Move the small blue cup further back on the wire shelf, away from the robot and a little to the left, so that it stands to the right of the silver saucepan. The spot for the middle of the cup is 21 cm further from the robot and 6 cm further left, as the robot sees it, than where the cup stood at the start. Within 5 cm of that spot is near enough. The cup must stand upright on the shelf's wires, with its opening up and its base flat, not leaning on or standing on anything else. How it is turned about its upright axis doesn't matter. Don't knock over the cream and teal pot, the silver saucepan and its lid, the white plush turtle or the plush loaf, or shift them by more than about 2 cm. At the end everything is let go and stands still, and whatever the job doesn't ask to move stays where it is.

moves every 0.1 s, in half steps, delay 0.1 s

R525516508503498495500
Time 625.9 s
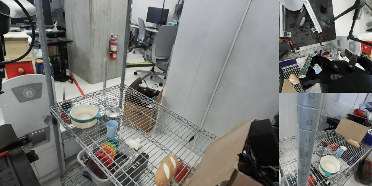C528 R407555358479597509444481580084e360449256

R550530515504496491500
R573546523505494485500
R589556524505494485500
R595560524506492483500
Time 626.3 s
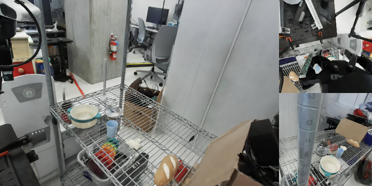C528 R412558360484598512442481579084e362448259

R576548517505494487500
R578546520503494486500
R579544522505492485500
R588546526506492483500
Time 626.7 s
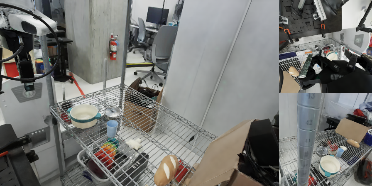C528 R424566363491598515439483578084e368447267

R575538523505492487500
R579540524503492486500
R584540529505492485500
R595544534506492483500
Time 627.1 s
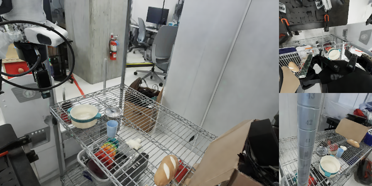C528 R432572365497598517437484576084e374447273

R580538528505492487500
R582542529503492486500
R585544532505492487500
R593548533506492483500
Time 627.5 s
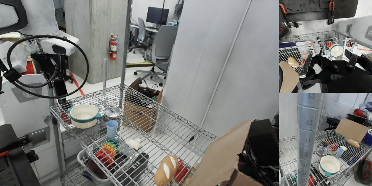C528 R443578369504598521434487574084e382448281

R580540528505492487500
R582546529503492486500
R585548534505492485500
R592552537506492483500
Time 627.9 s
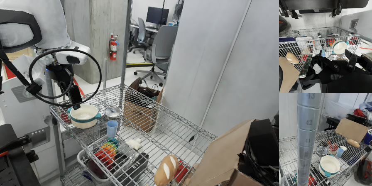C528 R452584372508597523432489572084e388449288

R577544530505492485500
R577550532505492485500
R580554535505492485500
R586560538508492483500
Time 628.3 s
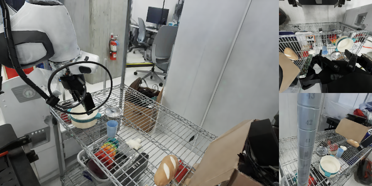C528 R462592375516595526429492570084e398454296

R573550533505494487500
R570558536507494487500
R565558539507494485500
R562556541507494485500
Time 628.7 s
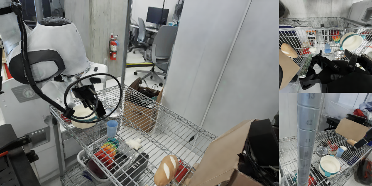C528 R470599378520594529427495568084e405459302

R559554538507494487500
R546540531507494489500
R541532528506494491500
R535526524504494491500
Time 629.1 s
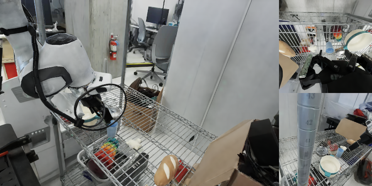C528 R476606381524592531426497567084e412466308

R532522524504496491500
R528520523504496493500
R526518522504496493500
R524516522504494493500
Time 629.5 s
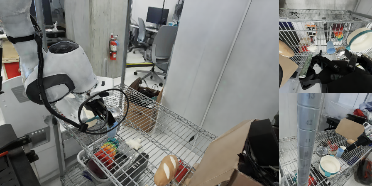C528 R478610383526591533426498567084e416469310

R522516519504494493500
R522516519504494493500
R521512517503496495500
R519506515501496494500
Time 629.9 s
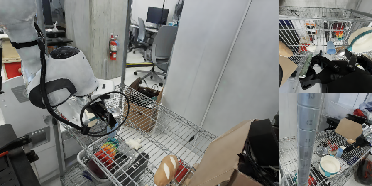C528 R480612384528590534425498566084e418472312

R518500512501496494500
R516496510501496494500
R514496509501496496500
R512496509
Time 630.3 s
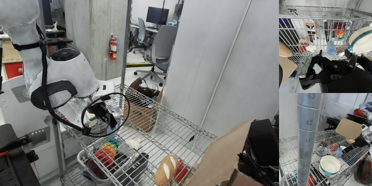C528 R480613385528590534425499566084e418473312

R511498507
R509500504
R506502499
R504502499
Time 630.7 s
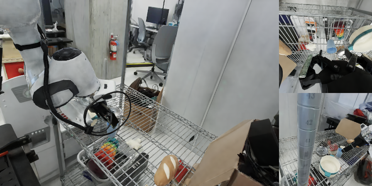C528 R481613386529589535424500565084e419473313

hold
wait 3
R510510510
R519520523
R524534528
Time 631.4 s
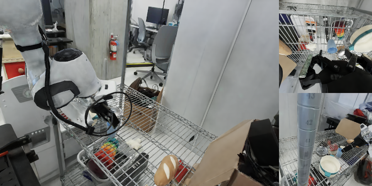C528 R482613387529589535424500565084e419474313

R522542528
R517544524
R512536519
R509530516
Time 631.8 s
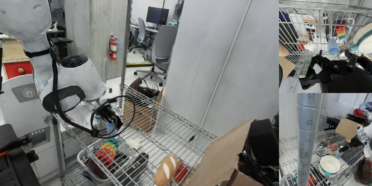C528 R486618389529589535424499565084e422479315

R507522516
R505520515
R505518513
R505518513
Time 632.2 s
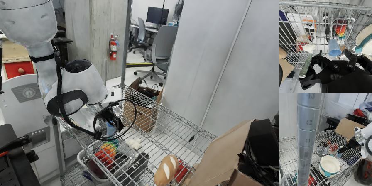C528 R487622391529589535424499565084e424482317

R503518513
R502512511
R500508510
R498504508
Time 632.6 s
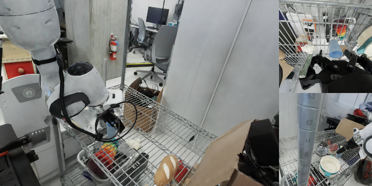C528 R488624392529589535424499565084e425484318

R498502508
R497500505500500498460
R497500505500500498460
R497500503500500498460
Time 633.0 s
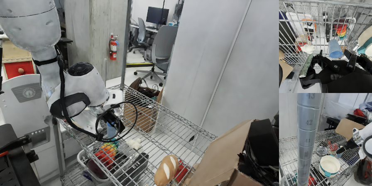C528 R488624392529589535424499565077e425485318

R498500502500500500460
R498500500500500500460
R500500500500502500460
R500500498500502500460
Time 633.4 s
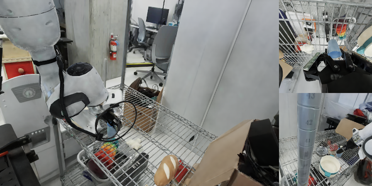C528 R487624393529589535423500564048e425485319

R500500500500502500460
R500500500500502502460
hold
hold
hold
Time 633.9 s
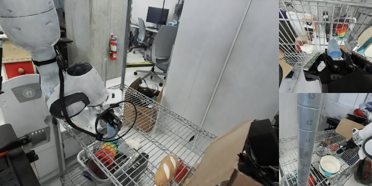C528 R488624392529589535423500564048e425485319

hold
hold
hold
hold
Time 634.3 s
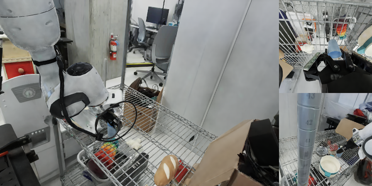C528 R488624393529589535424500565048e425485319

hold
hold
hold
hold
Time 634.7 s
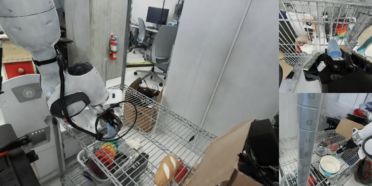C528 R488624393529589535424500565048e424485319

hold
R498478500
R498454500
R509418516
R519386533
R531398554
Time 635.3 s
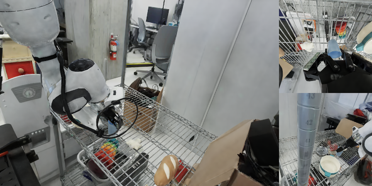C528 R489618395529589535424500565048e422482319

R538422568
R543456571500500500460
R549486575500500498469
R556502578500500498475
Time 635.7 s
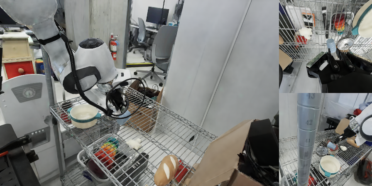C528 R493607404528589535423499564021e418478319

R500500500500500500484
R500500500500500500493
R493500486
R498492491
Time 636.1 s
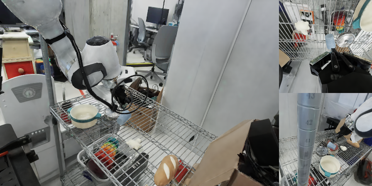C528 R495607409528590535423499564000e418481322

R498492491
R502496492490494506540
R504502493483488512540
R509504496474482517540
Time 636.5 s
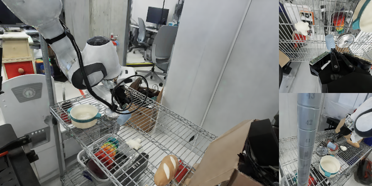C528 R495608409526591533423498564007e418481322

R516504500469476518540
R520508501467474517540
R524516503468472515540
R528526504466472515539
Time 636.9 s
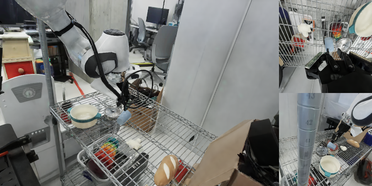C528 R494607408510598519417498556044e419483323

R532530505466472513531
R536550506471480510523
R535562508478486507514
R533568508483490504506
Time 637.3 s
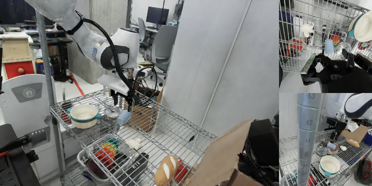C528 R494610409500600506412497548075e422491326

R532556505488492499500
R530546503493494496500
R527538500495496495500
R524532495495496495500
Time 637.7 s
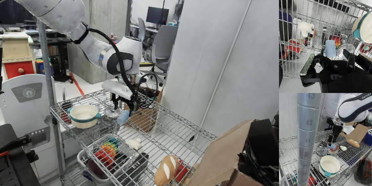C528 R495618410498600502412498547075e424499329

R524528493497496497500
R522526493497496495500
R522526493
R522526493
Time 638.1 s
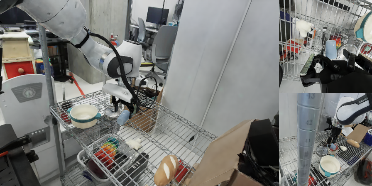C528 R495621410498600501412498547075e424501330

R522524493
R524518495
R524514495499496496500
R524510495499496496500
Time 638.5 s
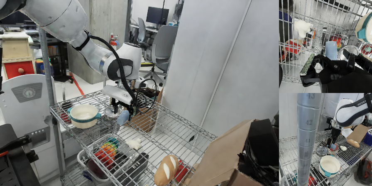C528 R495623410498600501412498547075e425503330

R524508493499496496500
R522508493499496496460
R520508492499496496460
R518508492499498496460
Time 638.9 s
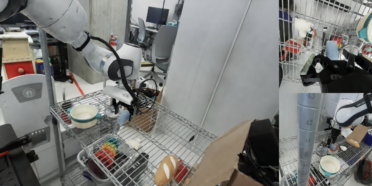C528 R496623410499600500411499546068e425503330

R513506495500498498460
R511502498500500498460
R506500501502500498460
R501500504502500500460
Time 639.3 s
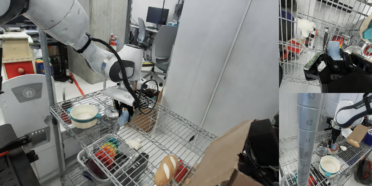C528 R498624409500600499411500545046e426504330

R497500503502500500460
R497500503
R497500503
hold
hold
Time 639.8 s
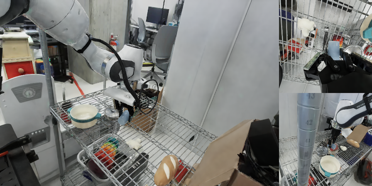C528 R498624409500600500411500545046e426504330

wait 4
R495486495500502500490
R492472490500506500490
R477464466500512500490
R460456442498518500490
R453458434498520502490
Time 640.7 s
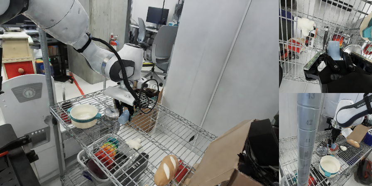C528 R498623409501600501412500547046e425502329

R441464415498522502490
R434470403498524502490
R437476408498522502490
R432480402498524502490
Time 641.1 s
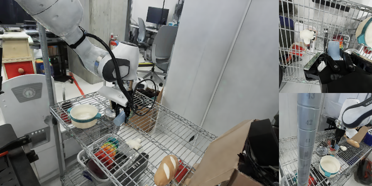C528 R494621402501600501415500553046e423494327

R428482400498526502490
R434482411500524502490
R442500423500522502490
R451512437500522502490
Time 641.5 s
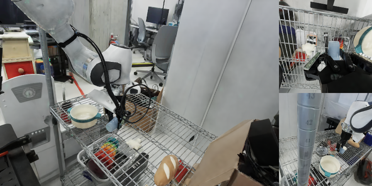C528 R486622390500600501420500560046e421485323

R459522448498522500490
R465524455498520500490
R473512465498516500490
R481510475500514500490
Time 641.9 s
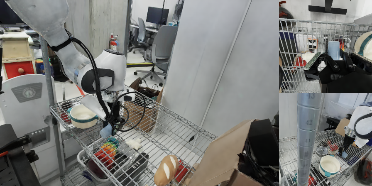C528 R482627385500600500424500564046e420484323

R488508481500514500490
R491510484500514500490
R493514486498514500490
R493516486498512500490
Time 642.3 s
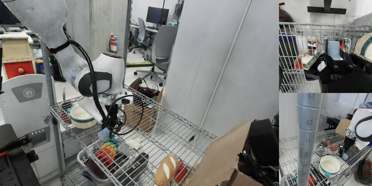C528 R482628385500600501425499566046e420484323

R494516488498512500490
R496518491498512500490
R496512491498512500490
R497506493500510498490
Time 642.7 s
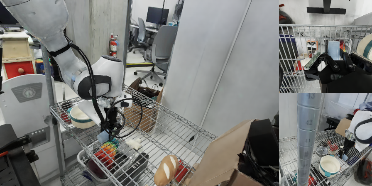C528 R481631384499600500426499568046e420485323

R499500496500510498490
R497500493498510498490
R495502493498508500490
R495502493498508500528
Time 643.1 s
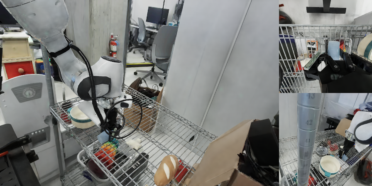C528 R481631384500600501427499569046e420486324

R495502493498506500528
R495502493498504500528
R495500493500502500522
R499498496500502500514
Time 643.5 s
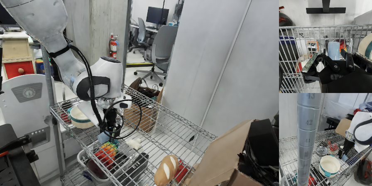C528 R481632383500600500429500570068e419486325

R501496496500500500506
R500494498
R500494500
R498494500
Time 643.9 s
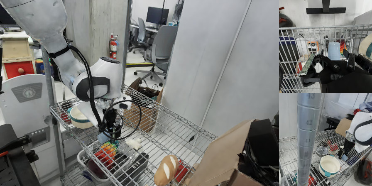C528 R481632383500600500429500571074e419486325

R498494500
R498494500
R498494500
R498496500
R498496500
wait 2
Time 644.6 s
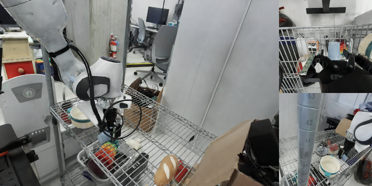C528 R481631383500600500429500571074e419486325

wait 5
R502500502489500512500
R505500503476498523500
R514498511468498532500
R528502521464500533500
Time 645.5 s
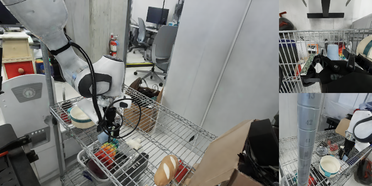C528 R478630382493600493429500570074e419486325

R538514523463500535500
R542526524461502534500
R542534524459502534500
R545540529468502525500
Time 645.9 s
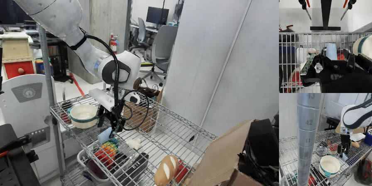C528 R478626382474593475427498569074e424497328

R542538532473502520500
R548528544486502507500
R555510558
R551492557504502493500
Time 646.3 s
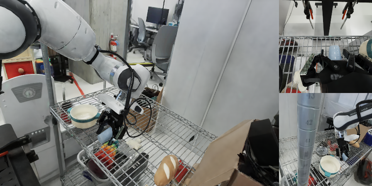C528 R479632381462583460427499568074e429520331

R533494536503504495500
R519508517
R513520507
R507522504498504498460
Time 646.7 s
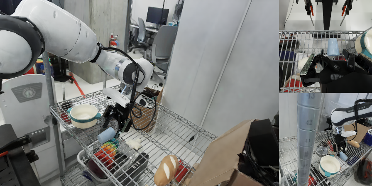C528 R483629385464585462427499568074e430527331

R505520503498504500460
R505516505500504498460
R510508510501502496460
R511496513503500497460e500514498
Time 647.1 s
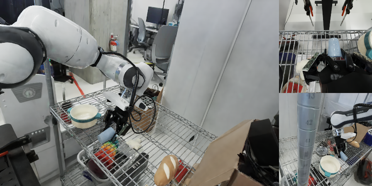C528 R482632384462584461428500570049e430531331

R511490515503500497460
R506492510502500498460
R501494504500500498460
R500496500
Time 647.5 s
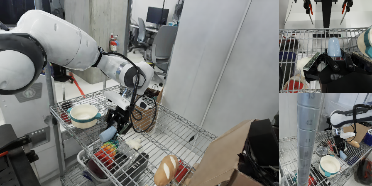C528 R484632385463585462428500570049e430533330

hold
R498498500
R498498500
R498498500
R498498500
R498498500
R498498500
R498498500
R498498500
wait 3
R498498498
hold
hold
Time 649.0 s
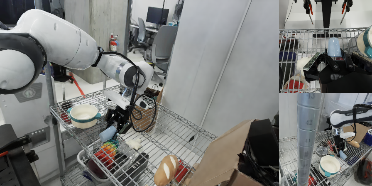C528 R483632386464585461428501570049e430533331

hold
hold
hold
hold
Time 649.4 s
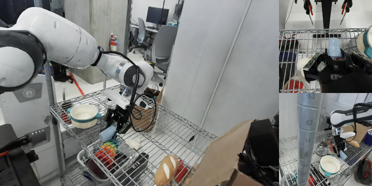C528 R483631385464585461428501570049e430532331

hold
hold
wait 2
R503486503507498495490
R503480503508498494490
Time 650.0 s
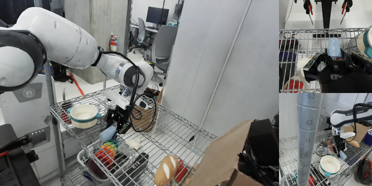C528 R483632386464585462428501570049e430530331

R500460500515496489490
R500434502522492483490
R498414502528490478490
R497402505530488476490
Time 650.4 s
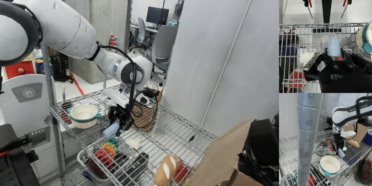C528 R488628391474592471428501569049e428517331

R486410499528488478490
R490442506528488478490
R508460528532488475490
R524472548535488473490
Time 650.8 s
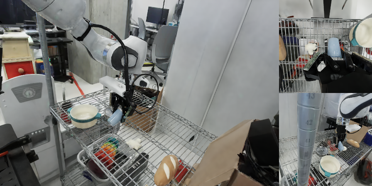C528 R491614396489598486425501567049e423496328

R533480563535488473490
R537488574537488473490
R539490581539488474490
R542492585539488474490
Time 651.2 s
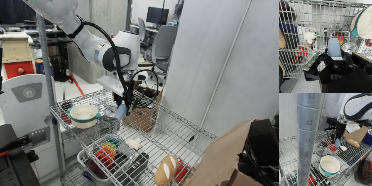C528 R497611406505600504423501563049e421490326

R544492588541488474490
R546492588541488474490
R551498590543488475490
R556504589542488477490
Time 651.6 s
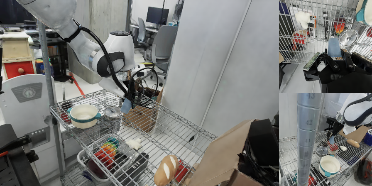C528 R502608418520595524419502559049e421491327

R560510588542490477490
R562520586542490477490
R565524584542492477490
R558526571535494483490
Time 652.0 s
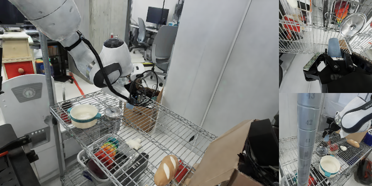C528 R507607429529585543416501555049e425496327

R557532558532496485490
R554534549530496486490
R552532543528496486490
R550530534523498487490
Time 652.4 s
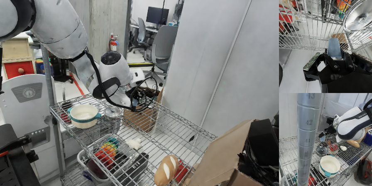C528 R510612437534575557414500552049e431507326

R550528526521500488490
R547524521517500489490
R544522516514500491490
R544522514514500491490
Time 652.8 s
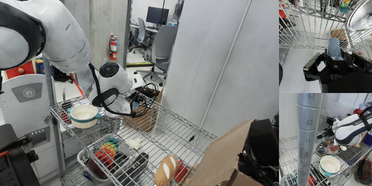C528 R511615439536570562414499551049e434514325

R542522512514500493490
R543520508512502492490
R544516504510502494490
R543510502507502495490
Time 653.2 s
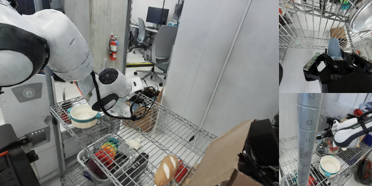C528 R511617441537567565413499550049e436519324

R539506501505502497490
R539504499505502497490
R537504498
R535504498
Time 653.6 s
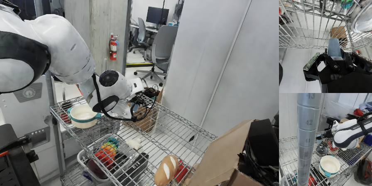C528 R512618441537566566413499549049e437522324

R531500499
R524494503
R513488507
R502488509
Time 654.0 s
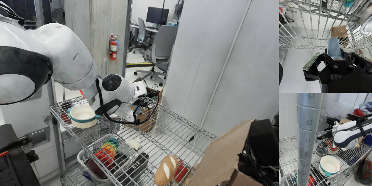C528 R516619440538564567414499551049e438525323

R497494505
R493498503
R494502499
R494502499
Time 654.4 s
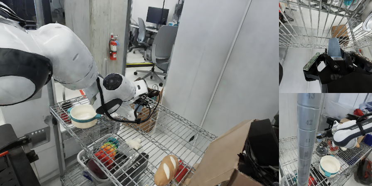C528 R517618441538564567414499550049e438526323

R494500499
R497500497
hold
R499500496
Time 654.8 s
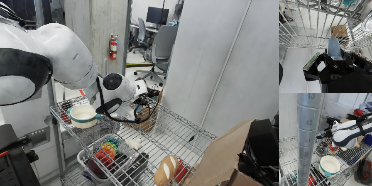C528 R516618442538564567413499550049e438526323

R499500496
R499500496
hold
R498498498
R498496498
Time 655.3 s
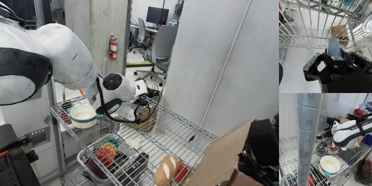C528 R517618441538564567413499550049e438526323

R498496498
R498498498
R497498497
hold
hold
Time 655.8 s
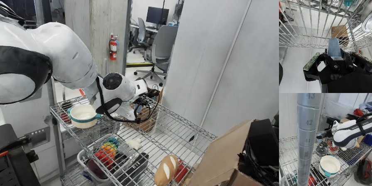C528 R516618441538564567413500550049e438525323

hold
hold
hold
hold
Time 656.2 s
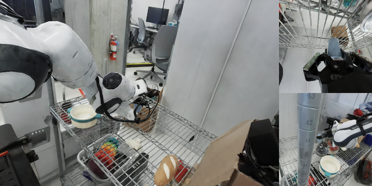C528 R516618441538564567413499550049e438525323

R497510503
R495516505
R492522506
R494520507
R496524507
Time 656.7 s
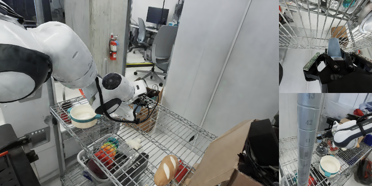C528 R515619441537565566413499550049e438525323

R500526508
R500528508
R504526509
R506524510
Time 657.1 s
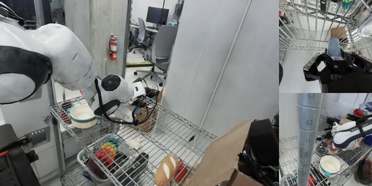C528 R514621441537566566413499550049e438526323

R509516512
R511512513503502495490
R511508513503502495490
R513506515503502495490
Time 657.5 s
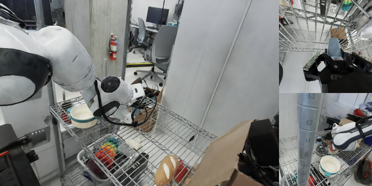C528 R513623440536566566413498550049e437526323

R513506515505502495490
R513504515505502495490
R513504513505502495490
R512504511
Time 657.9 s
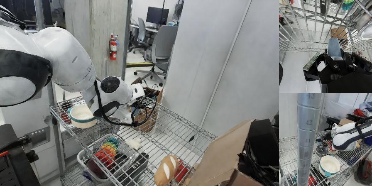C528 R514623441537565566413499550049e437528324

R509504506
R508504502
R505504497
R503504497
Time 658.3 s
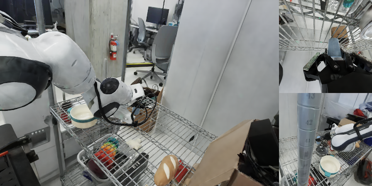C528 R515623443539564567414500551049e436530325

R501504496
R501504496
R501504496
R499504496
R499504496
R499504496
R499504496
R499504496
R499504496498500502523
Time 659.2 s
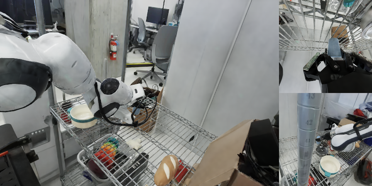C528 R515623443539563567414499551049e436531324

R499504496498500502523
R499504496498500502523
R501498496498500500518
R503484503500500498509
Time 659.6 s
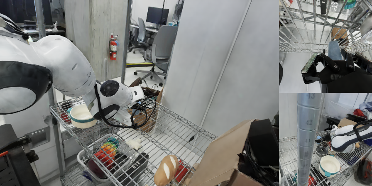C528 R514627441538565566414499551071e436531324

R505474507
R504474509
R503478507
R499486506
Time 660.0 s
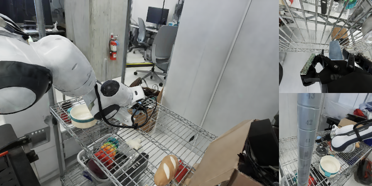C528 R515625441539564566414500551072e437531324

R495494503
R494502501
R494506499
R495506497
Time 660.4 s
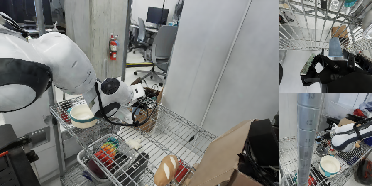C528 R515623442539564567414500550072e436530324

R492490488492500506512
R488472479486500509512
R480440463476502517510
R470408452466502521500
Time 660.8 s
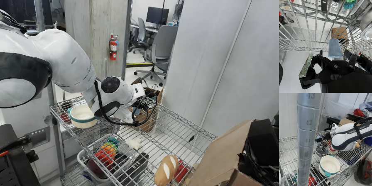C528 R515623441538566565413501550083e436526325

R466404449466502523500
R465410447468502522500
R470444452478504516500
R474478461487504511500
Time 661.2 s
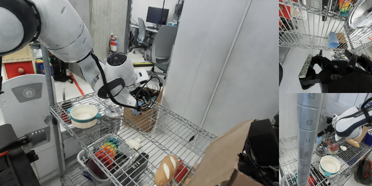C528 R513609438532578554413501549084e432508326

R477504474492504506500
R481516485497502505500
R483514492
R488508499
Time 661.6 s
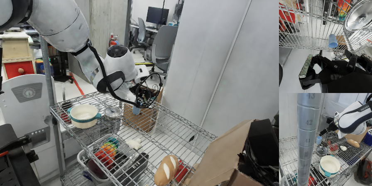C528 R511608434530581551413501550084e430502325

R491500502
R495496505
R497494503
R498496502
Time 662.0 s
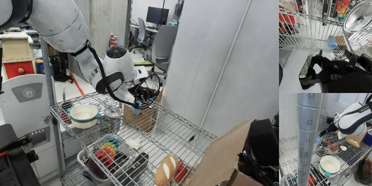C528 R510608433529581550414500551084e430502325

hold
hold
hold
hold
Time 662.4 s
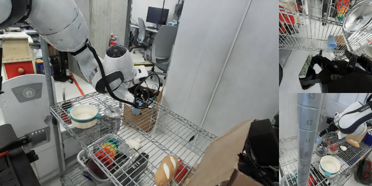C528 R510608433529581550414500551084e430501325

hold
hold
hold
hold
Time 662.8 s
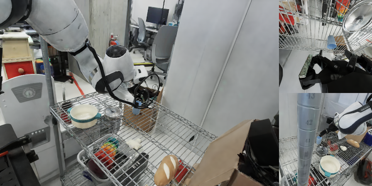C528 R510608433529581550414500551084e430501325

hold
hold
hold
hold
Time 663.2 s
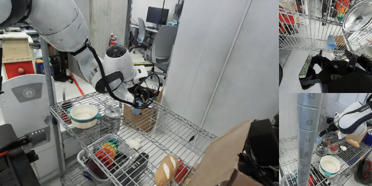C528 R510608433529581551414499551084e430501325

hold
hold
hold
hold
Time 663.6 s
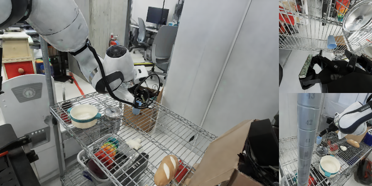C528 R510608433529581551414499551084e430501325

done
